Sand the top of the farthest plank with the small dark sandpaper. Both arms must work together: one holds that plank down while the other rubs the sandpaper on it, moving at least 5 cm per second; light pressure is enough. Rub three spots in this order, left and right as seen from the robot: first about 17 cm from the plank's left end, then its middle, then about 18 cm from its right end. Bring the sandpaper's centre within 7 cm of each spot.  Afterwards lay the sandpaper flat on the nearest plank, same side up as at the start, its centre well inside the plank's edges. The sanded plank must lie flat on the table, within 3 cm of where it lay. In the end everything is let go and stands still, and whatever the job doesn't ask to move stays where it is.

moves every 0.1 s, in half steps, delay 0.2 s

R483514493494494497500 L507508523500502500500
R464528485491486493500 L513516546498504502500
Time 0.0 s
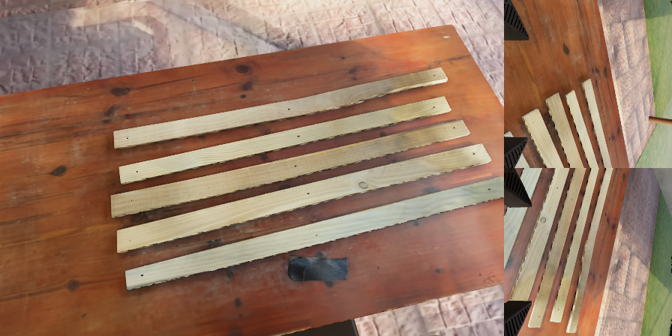C566 R613628299455559567583499556108e616640200 L394633259518559579598498480108e424635156

R435550474486474488495 L525528580496506501492
R418566466480468485495e518460448 L533536604496508501492
R411572461482466485493e521452442 L540540613496512501489
R413572457482466485495 L538542615494510501492
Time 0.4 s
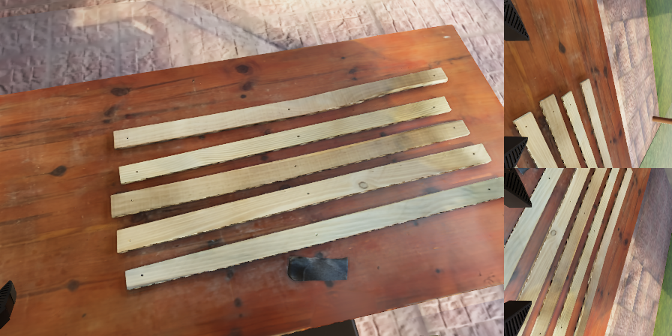C566 R600638295450569552571498570105e618636195 L398639277519561577597499476102e416636165

R411574459485466490494 L538542615494510501490
R409572460491464491495 L540540613496510499493
R409572458495466495493 L538540613494510499490
R409572456496466501495 L536540612494510501493e462486593
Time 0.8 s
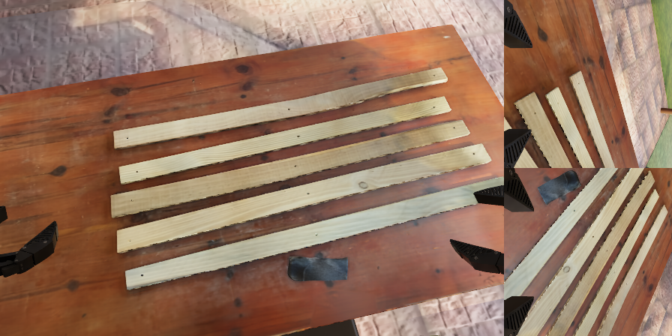C566 R584650289447576536555498584099e620630187 L403646297522564574596500472092e407636180

R407572456499466508493 L534540614494510501491
R409572456501468510495e504472474 L534542612494510501493
R409572456500468516500e508478487 L536540614496508501495
R412572455499466518500 L534540614496508501500
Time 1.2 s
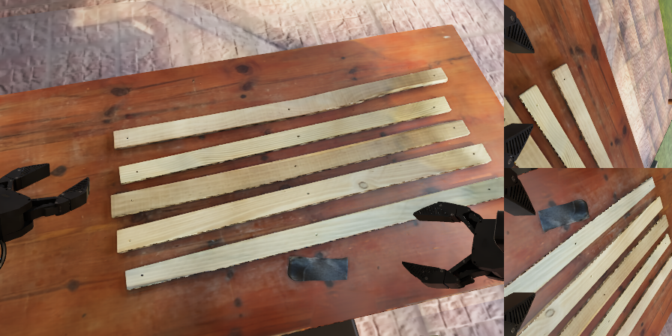C566 R566663282437574524533497594092e619627182 L410655320526567569594500465082e402634200

R421566460499470520500 L533536606496508501500
R425560463499472520500 L528532595495508503500
R441548475500478516500 L523524576496506501500
R454536481498482514500 L520520559
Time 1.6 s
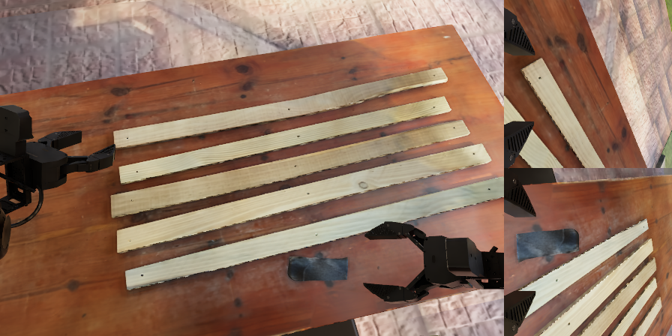C566 R549676274424564509511499599091e620626182 L416662342528570566592501461080e402632218

R477518493499490508500 L509510532
R492506497 L504504511
hold
hold
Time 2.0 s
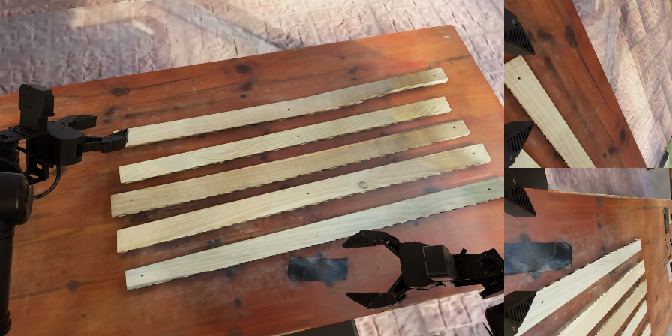C566 R544681272420560503504501600091e621628186 L418665349529570565591500460080e404631227

hold
R479512503500500500487
R461526506500500500487
R450530509500500500484
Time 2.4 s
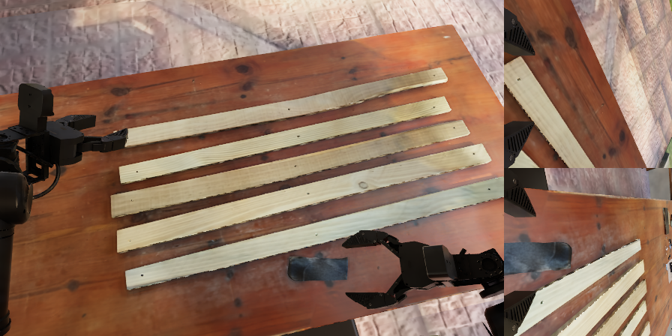C566 R542682272420560503504500600089e620629187 L418665349529570565591500460080e404631227

R450530509502498500490
R469526506502498500495
R490522501
R500518502
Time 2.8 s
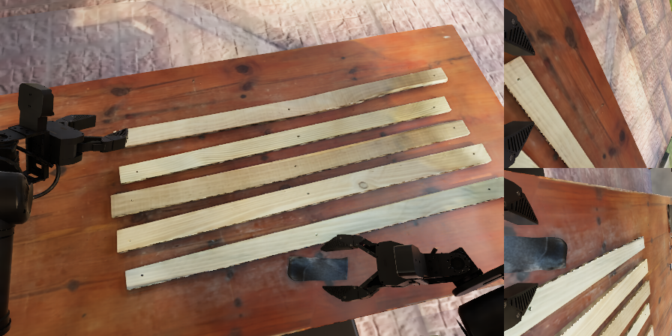C566 R534689273420560502503500600073e619633190 L418665349529570565591500459080e404631227

R500514502
R500508502
R502508500
R504508501
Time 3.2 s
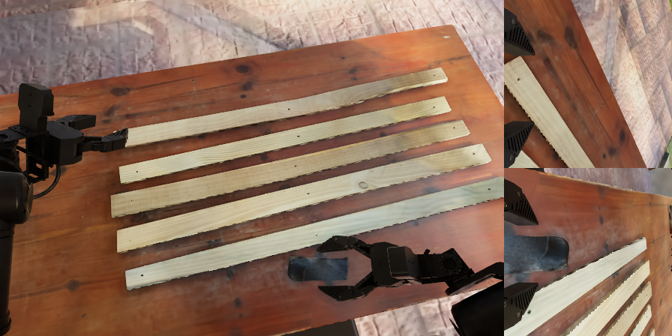C566 R533690273420560502502499600073e618634191 L418665349529570565591500459080e404631227

R504508501
R504508501
R504508501
R504508501
R504508501
R504502501498502500487
R504498501496502499487
R504500501498502498460
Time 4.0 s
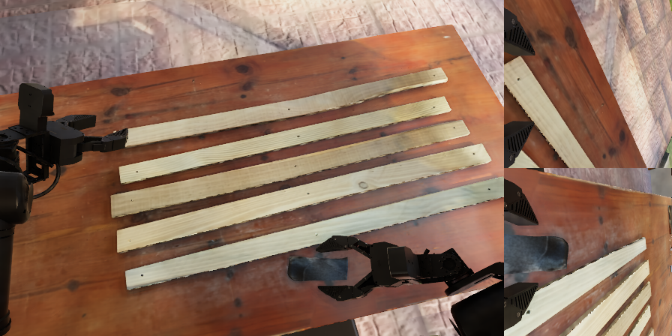C566 R533690273420559502503500600068e618634191 L418665349529570565591500459080e404631227

R504502501498500498460
R504504499498500500460
R504506499498500498460
R504506499498500498460
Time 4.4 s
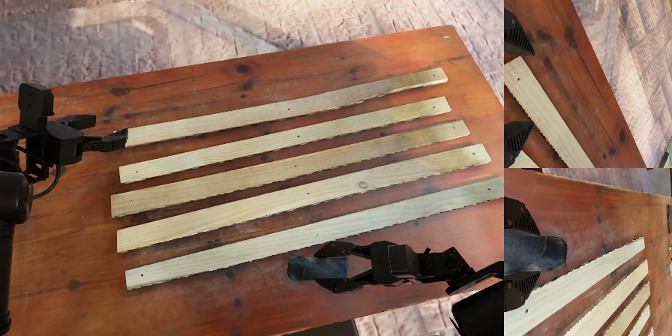C566 R533689273419559502503500600046e618634191 L418665349529570565591500459080e404631227

R504506499500500498460
R504490499
R504474499
R497446510
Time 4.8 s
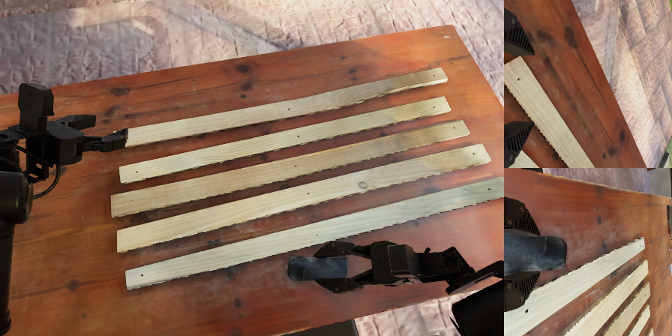C566 R533689273420560502503501600046e619634191 L418665349529570565591500459080e404631227

R489430519
R491450517
R497480510
R500496502
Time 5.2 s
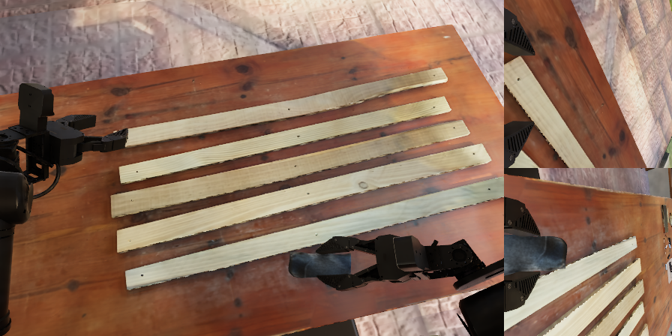C566 R532679275420560502503501600046e619634192 L418665349529570565591500459080e404631227

R500496502
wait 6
R487498522500502500490 L501508504500502500486
R473496543500504498490 L505518509500502500486
R453492574503508496490 L508536515498500500460
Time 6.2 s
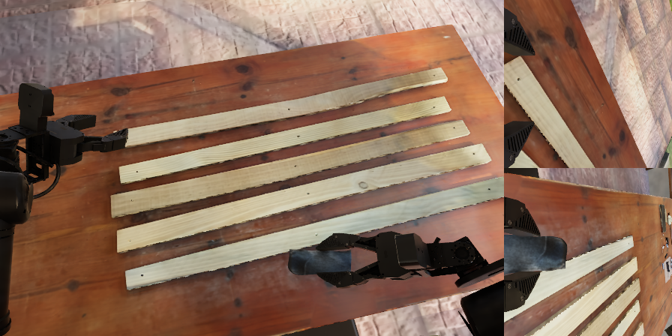C566 R532678277420560502504501600046e619636196 L418665350529570565591500459078e405631228

R439490596501510494490 L509544522498500500467
R432484605503508494490 L509548522498500500460
R430482607503508494490 L507548521500500502464
R430484607503510494490 L507548523500500502464
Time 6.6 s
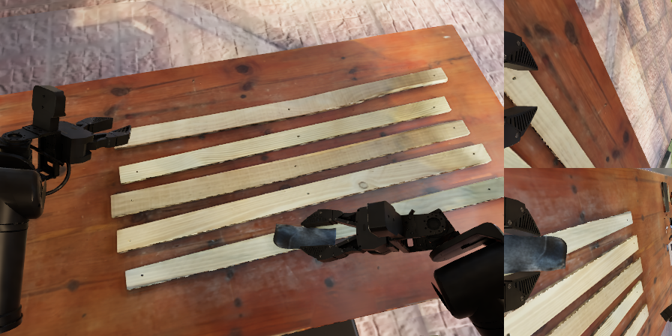C566 R522678294423564507511501599046e613645214 L420673354530571564591500458036e408633230

R430482607503510496490 L509548524498500500477
R430484605501508496490 L506538517500498500491
R430484607501510494490 L502526510
R430484607501510494490 L498524500
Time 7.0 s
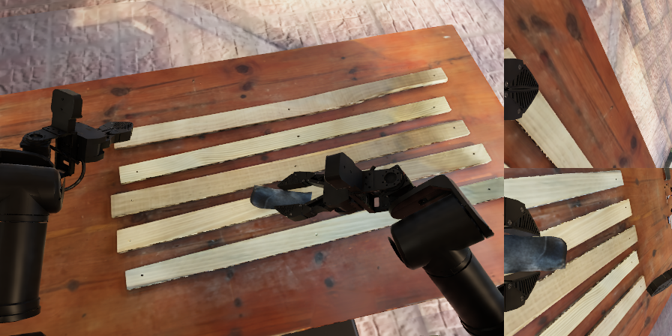C566 R510676315427567513518501598046e601650238 L422682358529571565591500458000e411634233

R430484605501508496490 L497524493
R432486605501510494490 L496524489
R432486605499512494490 L493522491
R430484603499510494490 L491518491
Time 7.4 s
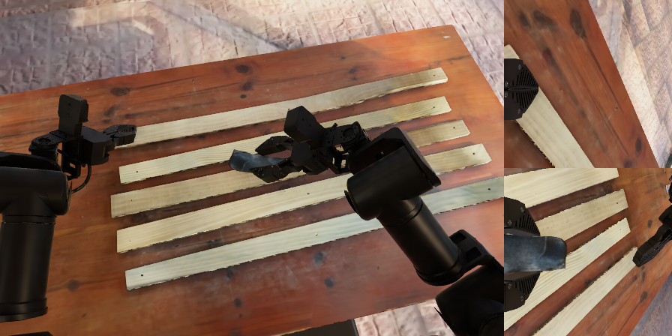C566 R497674337432571518526500596046e586647258 L422686358529571565591501458000e412636233

R434484605501510494490 L490518488
R425492598500510498490 L492518489
R416500589500510500490e419436559 L491516491
R403518556500510500490e419444539 L491516491
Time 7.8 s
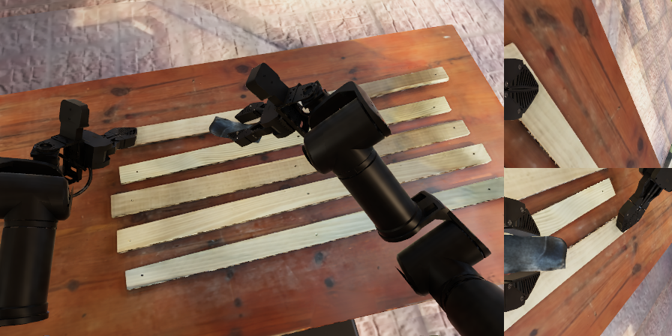C566 R483672358436573523534500594046e568638273 L422687357530569566591501458000e412636232

R396530535500510498490 L491516491
R393542498503506508490 L491516491
R413540489508506513490 L493516491
R436546478504506513490 L491516491
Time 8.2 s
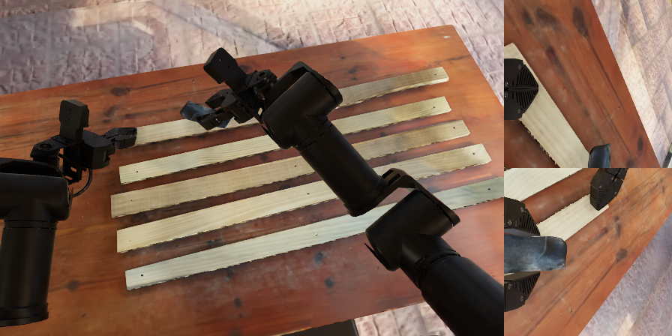C566 R460677366434568531542500591046e556629279 L422687357530569566591501458000e412636232

R453542477503502508490 L491516491
R475534488 L493516491
R495536495 L493516491
R502526498 L491516491
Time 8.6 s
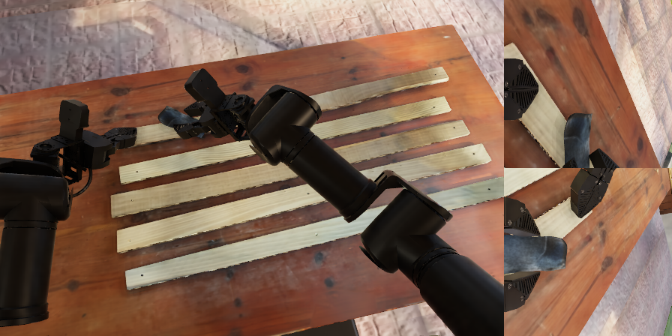C566 R452684363430564533543501590046e554629279 L422687357530569566591501458000e412636232

R503522496 L491516491
R502514498e509496507 L493516491
R503512496e509494507 L491516491
R504510499 L491516491
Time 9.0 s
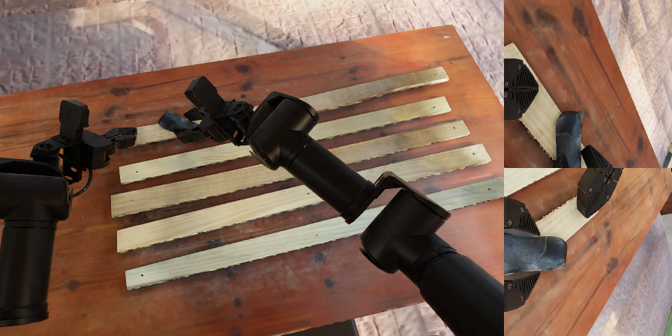C566 R451686363430563533544501590046e554628279 L422687357530569566591501458000e412636232

R504510499 L493516491
R504510499 L493516491
R505510497 L491516491
R505510497 L491516491
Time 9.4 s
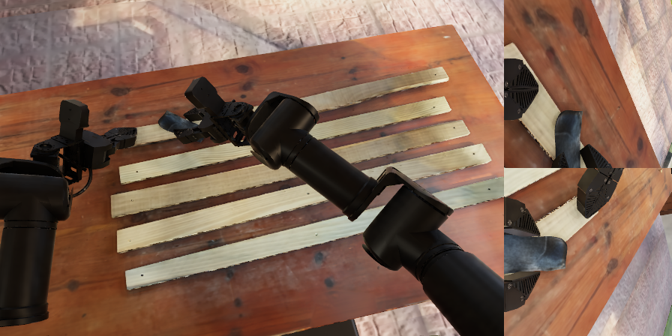C566 R452686363430563534543500590046e556628280 L422687357530569566591501458000e412636232

R504508499 L493516491
R504508499 L493516491
R516510502500504498490 L491516491
R529510508 L491516491
R553512514498508498490 L491516491
R570512516496512497490 L491516491
R563512511496510497490e550508503 L491516491
R549512507499508496490e542502506 L491516491
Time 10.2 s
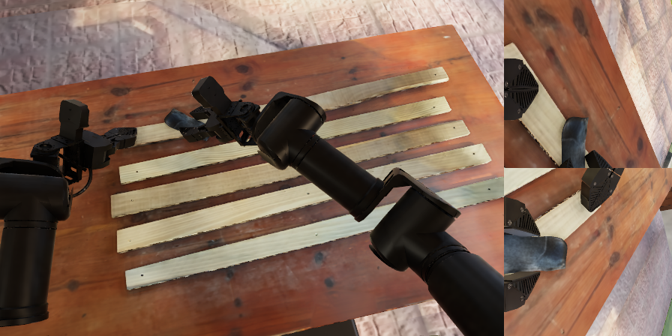C566 R459686365432563536547500588046e560629280 L422687357530569566591501458000e412636232

R520510503501502494490 L491516491
R492508497499498496490 L491516491
R467506491498494498490 L491516491
R448506484498490498490 L491516491
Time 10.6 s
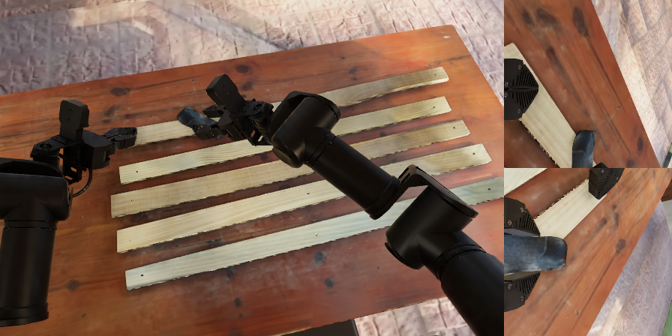C566 R463686367433564538549500587046e563629281 L422687357530569566591501458000e412636232

R449510478498490498490 L491516491
R459512480496492497490 L491516491
R492512489496498499490e497488508 L491516491
R515512492496502497490e521496509 L491516491
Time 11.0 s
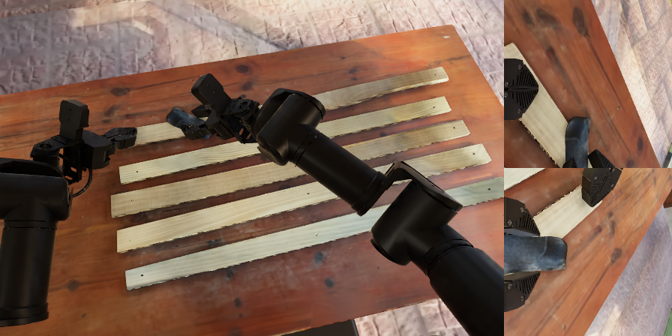C566 R455686366432565535545499589046e559626282 L422687357530569566591501458000e412636232

R544512500499504496490 L491516491
R561512509499508496490 L491516491
R559512511498510498490 L491516491
R547512507498508498490 L491516491
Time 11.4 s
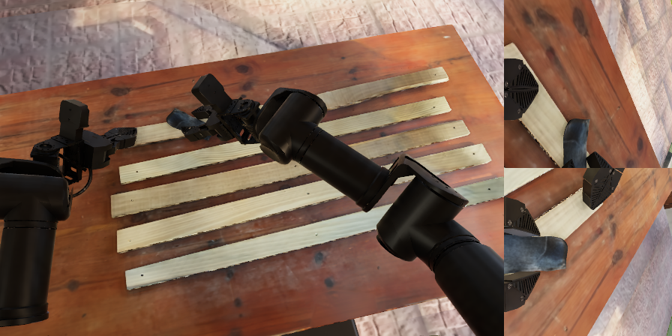C566 R460686365433565536547500588046e562626283 L422687357530569566591501458000e412636232

R516510498498502498490 L491516491
R493508495499498496490 L491516491
R467506491499494496490 L491516491
R448506484498492498490e456474510 L491516491
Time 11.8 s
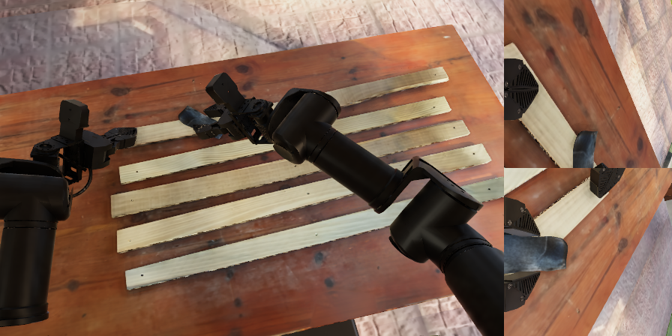C566 R464686367435566538550500587046e564626283 L422687357530569566591501458000e412636232

R448510480496492499490 L491516491
R462512482498492498490 L491516491
R492512489498496498490 L491516491
R516512490496500497490 L491516491
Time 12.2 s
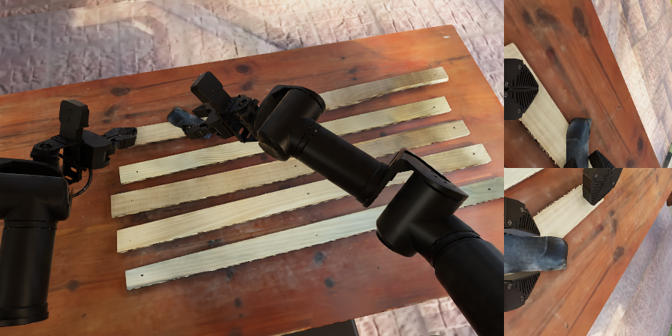C566 R456687366434566535546499589046e560623284 L422687357530569566591501458000e412636232

R543508496496506497490 L491516491
R564504507498510498490 L491516491
R593504516498514498490 L491516491
R610502520498516500490 L491516491
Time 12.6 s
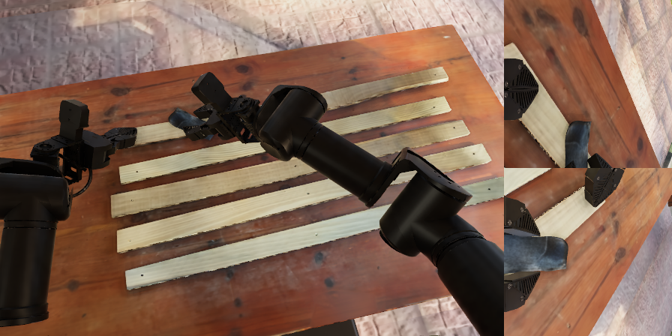C566 R464686366436567537550500587046e566625284 L422687357530569566591501458000e412636232

R616502523498518500490 L491516491
R612502521500518500490 L491516491
R610502520500518500490 L491516491
R610504520498516500490 L491516491
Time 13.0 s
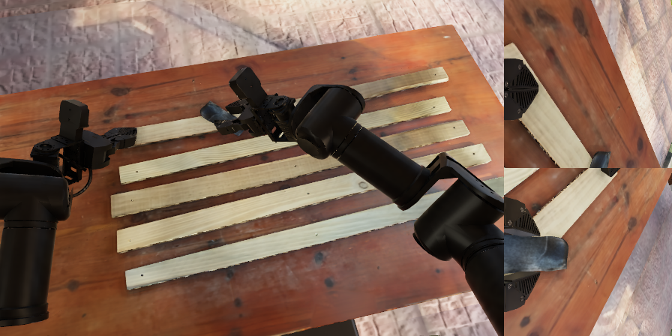C566 R486686371441567545560500580046e582628282 L422687357530569566591501458000e412636232

R612504521498516500490 L491516491
R616504523498518498490 L491516491
R616508523498518498490e551514471 L491516491
R614510523500518498490e545516468 L492518489
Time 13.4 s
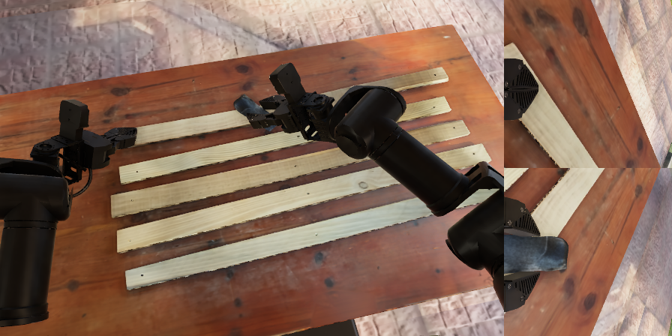C566 R509686376447568551569500572046e594630278 L422687358530569566591501458000e412636232

R593512516500516500490 L492518489
R579514514498512500490 L492518489
R559512509498508500490 L492518489
R550512505498506498490 L492518489
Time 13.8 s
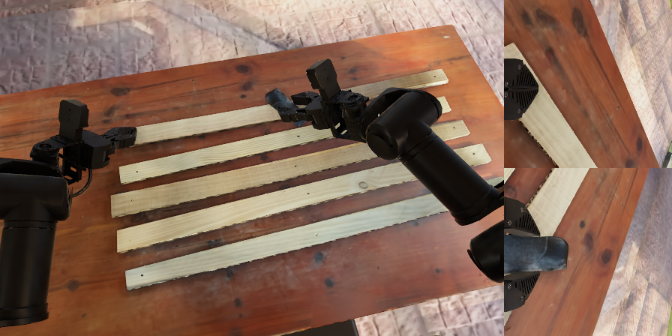C566 R523686379451567555575500566046e601630274 L422687358530569566591501458000e412636232

R514510498 L494518489
R487510492496498497490 L492518489
R460508486496494497490 L492518489
R436508478496490497490 L494518489
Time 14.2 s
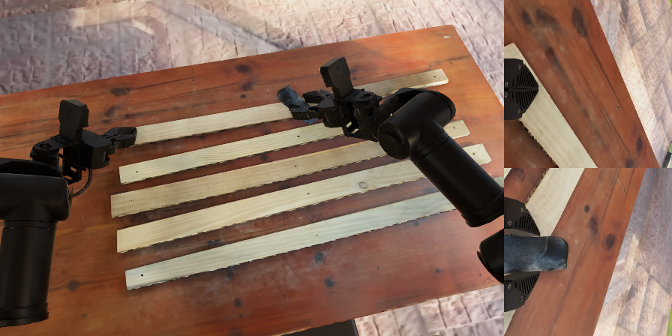C566 R528686381453568556576499565046e601630274 L422687358530569566591501458000e412636232

R435512474496490499490 L494518489
R449514476496492499490e469512504 L494518489
R486512488496498499490e484510498 L494518489
R506512489494500501490 L492518489
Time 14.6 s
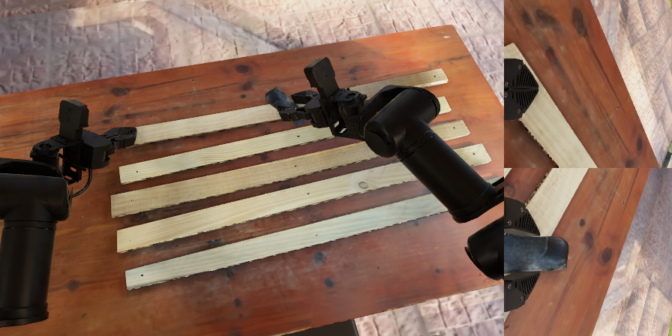C566 R520686380452569555574498568046e598630275 L422687358530569566591501458000e412636232

R537512497494504499490 L492518489
R560512505496508499490 L494518489
R561512509496508497490 L494518489
R550512505497506495490 L494518489
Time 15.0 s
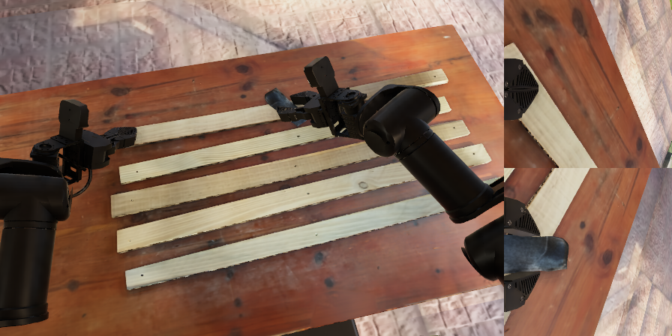C566 R525686380452569554575500566046e599631275 L422687358530569566591501458000e412636232

R517510496 L494518489
R493510491496500497490 L494518489
R462510484496494497490 L494518489
R438510481496490499490 L494518489
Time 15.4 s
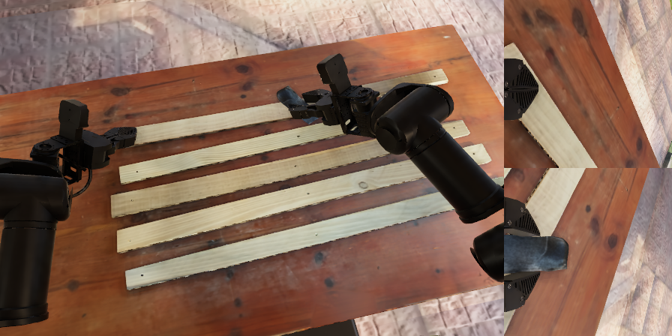C566 R528686381454570555577499564046e600630275 L422687358530569566591501458000e412636232

R435512476496490499490e463514505 L494518489
R449514476496492499490e467514501 L494518489
R479512481496496501490 L494518489
R508514489496500501490 L494518489
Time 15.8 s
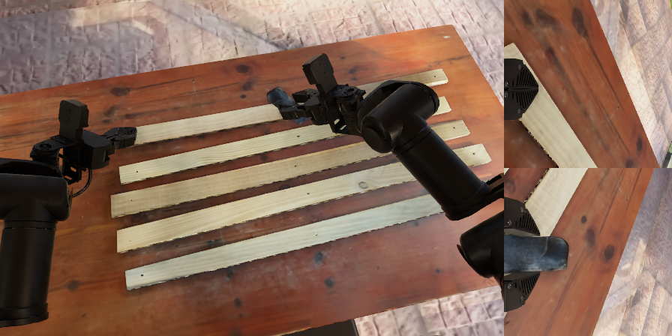C566 R519686380453571553574498567046e596631276 L422687358530569566591501458000e412636232

R539510498496504501490 L494518489
R562506505496508499490 L494518489
R593504516496512497490 L494518489
R606502520498514498490 L494518489
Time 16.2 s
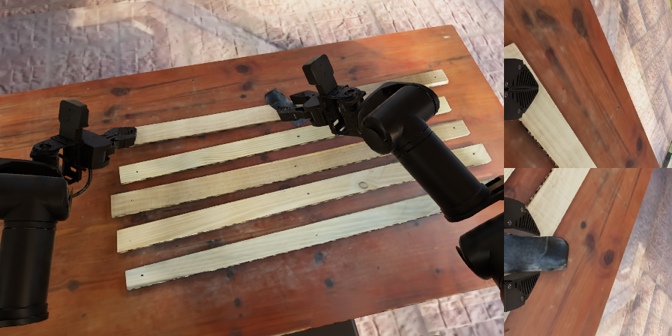C566 R524686380453571553575501566046e598631275 L422687358530569566591501458000e412636232

R614502523498514498490 L494518489
R608502522498514498490e529500482 L494518489
R608502524498514498490e525500483 L494518489
R604502523500514500490 L494518489
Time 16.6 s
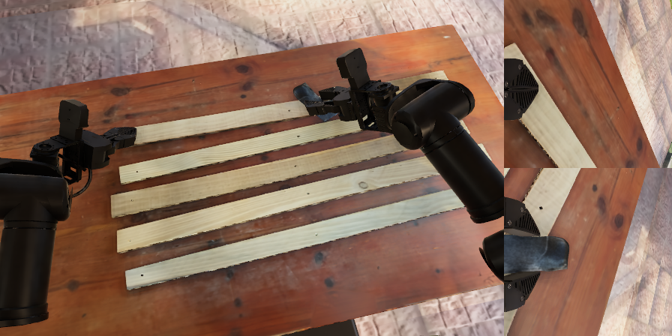C566 R545686384459572556580500559046e605629273 L422687358530569566591501458000e412637232

R610504524500514500490 L494518489
R610504524498514500490 L494518489
R610504524498514498490 L493518491
R612504525498514498490 L493518491
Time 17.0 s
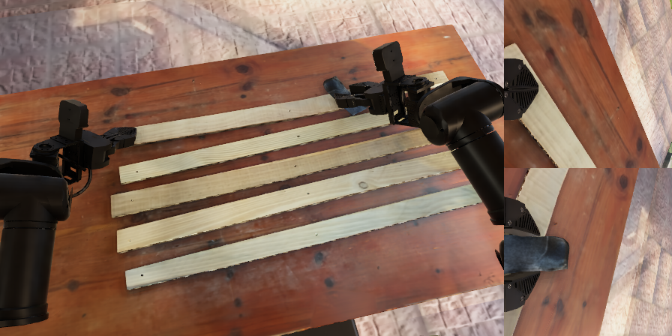C566 R565685389463572559585501552046e610627271 L422687357530569566591501458000e412637232

R614508525498514498490 L493518491
R616510525498516498490e504494503 L493518491
R600514519498512498490e497496506 L493518491
R577514515498508500490 L493518491
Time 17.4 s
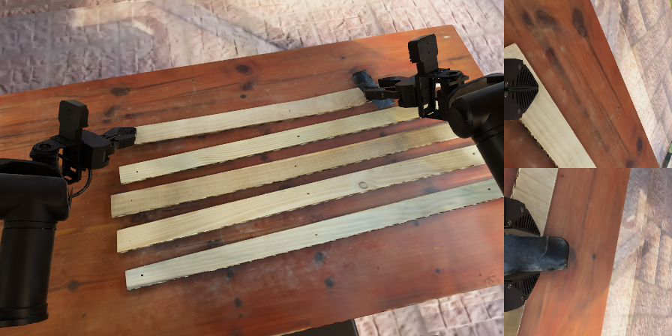C566 R588685395469572563590500544046e613624271 L422687357530569566591501458000e412636232

R559512509 L493518491
R550512503497504495490 L493518491
R531512498 L495518491
R515512496 L495518491
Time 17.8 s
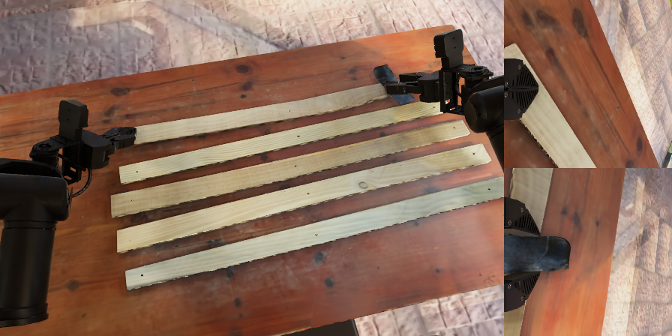C566 R598685398470572563591500542046e613622273 L422686358530569566591501458000e412636232

R507512495 L493518491
R507512495 L493518491
R507512495 L495518491
R505512495 L495518491
R505512493 L493518491
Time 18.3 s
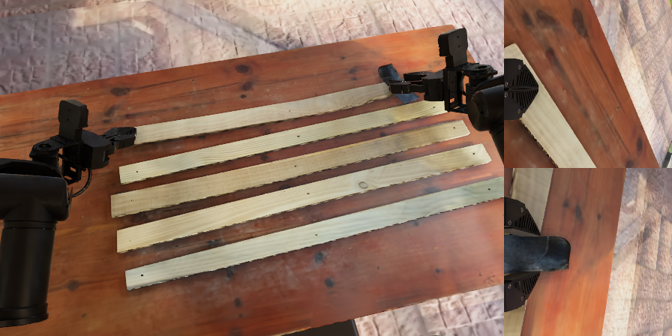C566 R598685398471572563591500542046e613622273 L422687358530569566591501458000e412636232

R505512493 L493518491
R492512487 L495516491
R481512481494500497490 L495516491
R455512477494498499490 L495516491
R433512476494494501490 L495516491
R431514478494492501490 L495516491
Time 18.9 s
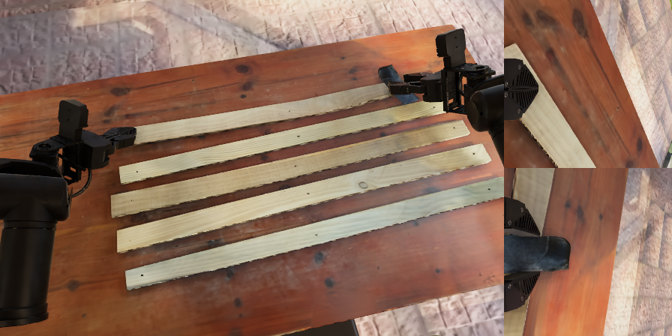C566 R597685397474573563591498540046e613623272 L421687358530569566591501458000e412636232

R444514482494494501490 L495516491
R475514488494498501490 L495516491
R501514496 L495516491
R528512502496500501490 L495516491
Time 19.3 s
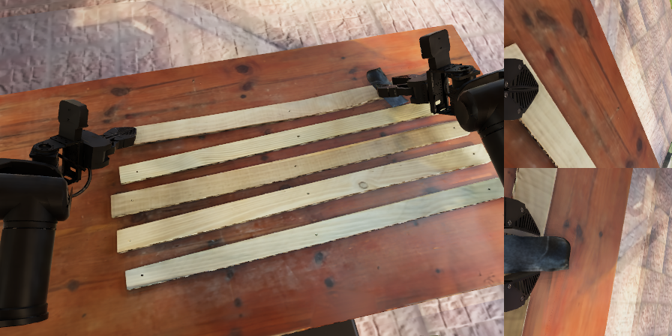C566 R589686395473575561591498542046e612623273 L421687358530569566591501458000e412636232

R553512508496504499490 L495516491
R562512507496506497490 L495516491
R556512504497504495490 L495516491
R519512495497502495490 L495516491
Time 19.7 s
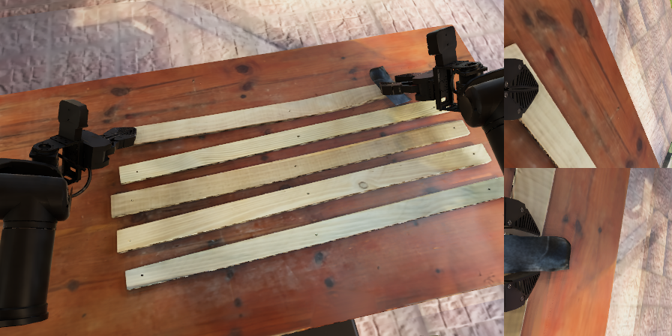C566 R595685397471575560591501542046e612621274 L422687357530569566591501458000e412636232

R492512489495502495490 L495516491
R460512482 L495516491
R434512478496496501490e483528491 L495516491
R431514478495492503490e481528491 L495516491
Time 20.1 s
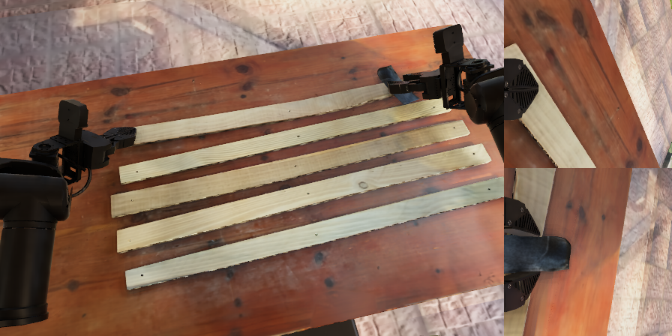C566 R597685397475576560592498540046e612621275 L421687358530569566591501458000e412636232

R440516479495492503490 L495516491
R464514485498496502490 L495516491
R477514489 L495516491
R483512489 L495516491
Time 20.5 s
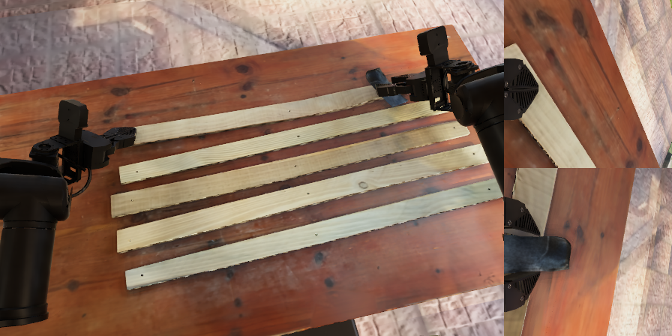C566 R589686395474576559590498543046e610624274 L421687358530569566591501458000e412636232

R485512490 L495516491
R485512490 L495516491
R485512492 L495516491
R485512492 L495516491
R487512492 L495516491
R485488490495490503490 L498506498
R484462486495482503490 L502494502
R475432462500472502490 L500478502
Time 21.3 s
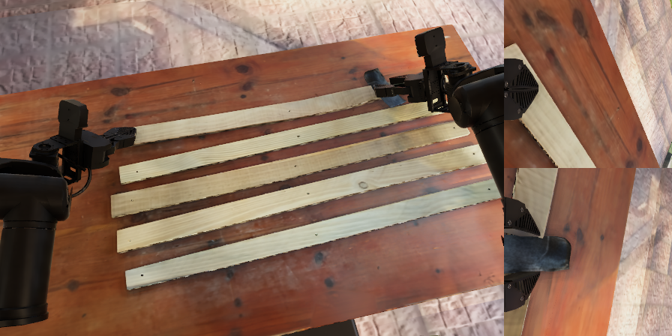C566 R587685393471577557589500545046e612623273 L421687358529569566591501459000e412636232

R462408444504464501490 L500462500
R452440416504462501490 L495436491
R444474399504462501490 L490416482
R442500386502460500490 L482412473
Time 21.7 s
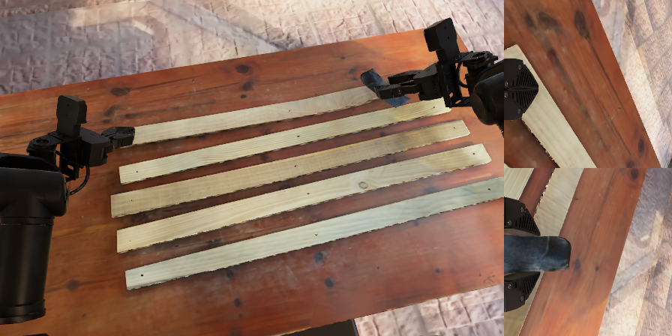C566 R579672379456577547574501567046e622619266 L421680355529572564591500459000e409634231

R442500388502460502490e543502440 L483420465
R442500388502462502490e537500443 L478428456
R440500388502462502490 L477430452
R442500386502462500490 L476436454
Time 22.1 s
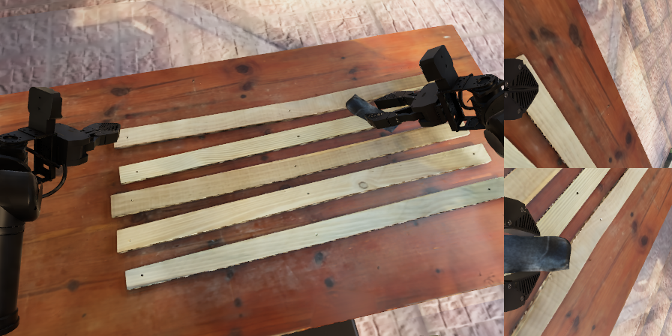C566 R567673356444576534553501585046e632617255 L417665347529571564591500459000e404631226

R442500386502462500490 L480442459
R442500386500460502490 L485454467
R442500386500460502490 L488462474
R442500386502462502490e514492472 L496478487
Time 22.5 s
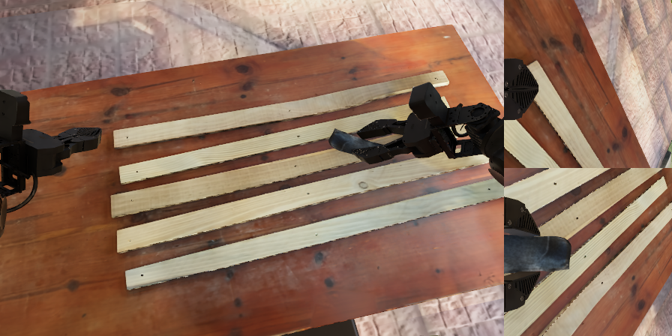C566 R555673333436575518528501596046e638613247 L413656339529571564591500459000e400628220

R440500386502462502490e510498473 L500488498
R438508386499462504490 L502494500
R442516388500460502490 L502492502
R448532399500464502490 L502492502
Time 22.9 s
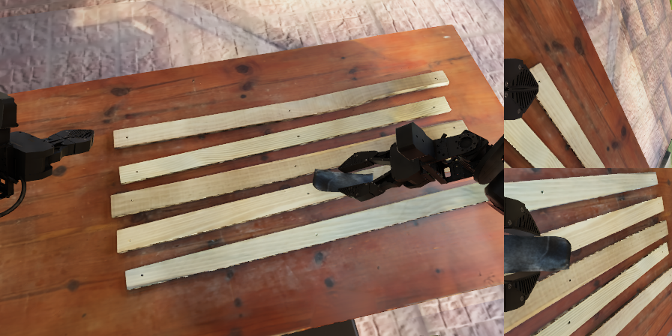C566 R545674314433574503505500600046e640612243 L412655337528571564591500459000e398628218

R452540412502466502490 L502492502
R463538434500474502490 L502494502
R471532453499480504490e485536494 L502496502
R483524479501490504490e487530492 L502496500
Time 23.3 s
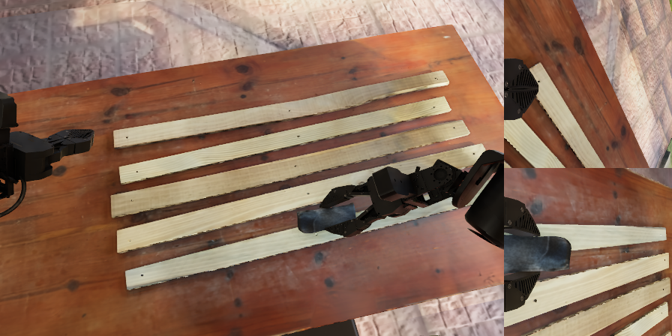C566 R537682296435575487481501598046e639614242 L412655337529571564591500459000e398628218

R489518492
R494512499
R494506499
R494500501
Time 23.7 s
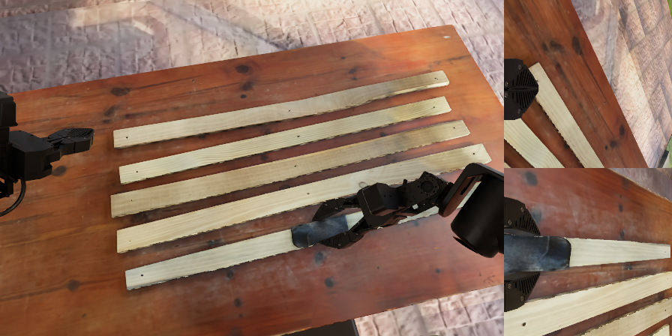C566 R535687293434574485477500597046e638618241 L412654338529571565591501459000e398628218

R496500501
hold
hold
hold
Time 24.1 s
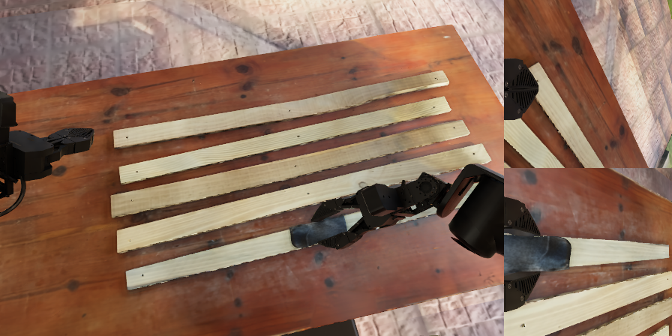C566 R535687293434574484477500597046e637618241 L412654337529571565591501459000e398628218

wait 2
R498500500500500500527
R498500500500500500527
R498500500500500500524
R494494501502498500511
R496494501
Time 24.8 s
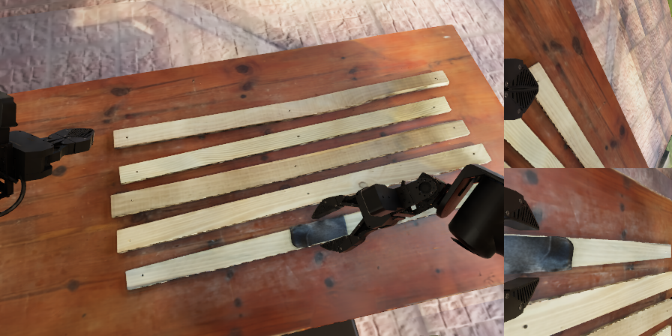C566 R535688293435574484477501597069e637619241 L412654337529571565591501459000e398628218

R496496499
hold
hold
R500496500
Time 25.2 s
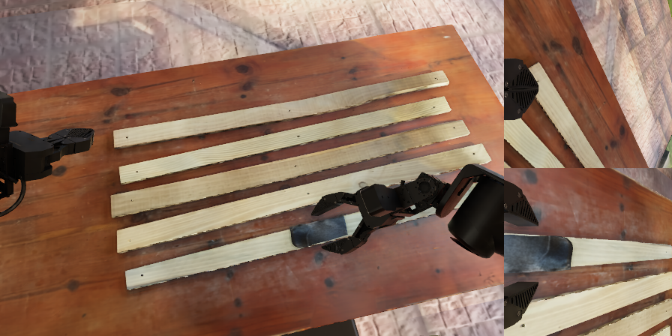C566 R535688293435574484477500597072e637618241 L412654337529571565591501459000e398628218

R500494500
R502474502
R506458503
R521434507
R535420507
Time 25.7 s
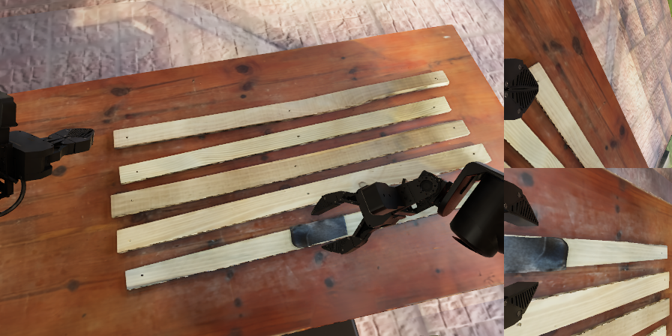C566 R534683293434574484477500597072e639615242 L412654337529571565591501459000e398628218

R550420516
R558426517e524446477
R551448512e513486470
R535462509
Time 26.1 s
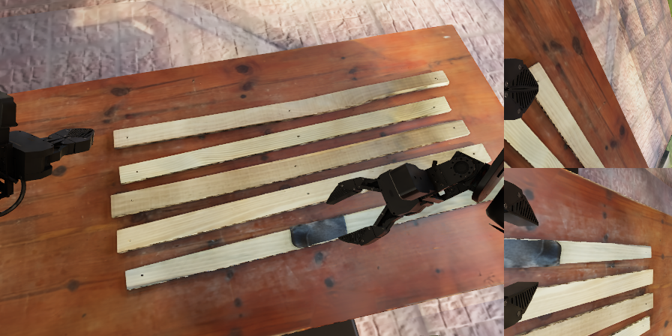C566 R543666295435574484476500597072e643604241 L412654337529571565591501459000e398628218

R518482505
R505496505
hold
hold
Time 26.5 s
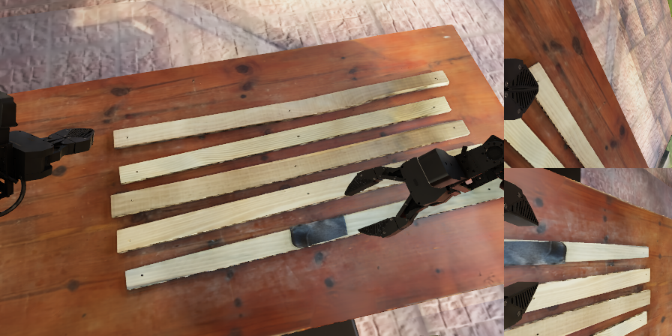C566 R547661297434574484477500597072e645603237 L412654337529571565591501459000e398628218

hold
hold
hold
hold
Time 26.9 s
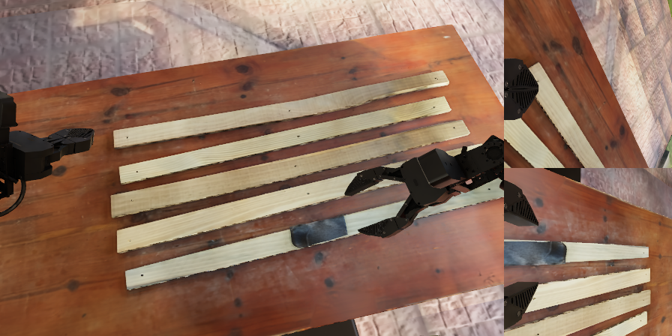C566 R547661296434574484477500597072e645603237 L412654337529571565591501459000e398628218

hold
hold
hold
hold
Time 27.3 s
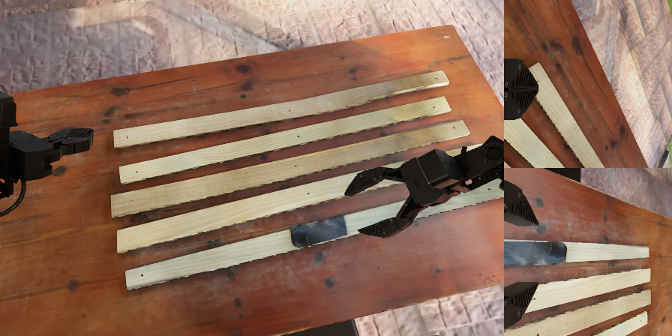C566 R547661296435574484477500597072e645603237 L412654337529571565591501459000e398628218

hold
hold
hold
hold
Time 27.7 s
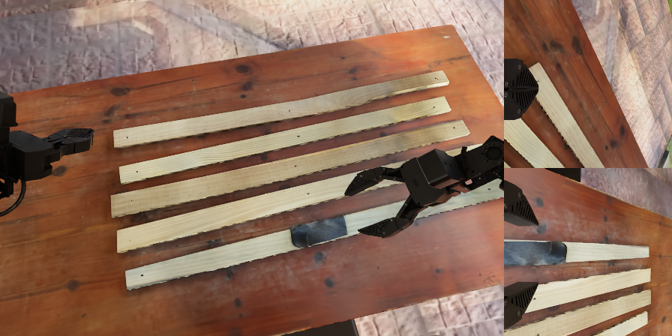C566 R547661296435574484477500597072e645603237 L412654337529571565591501459000e398628218

done
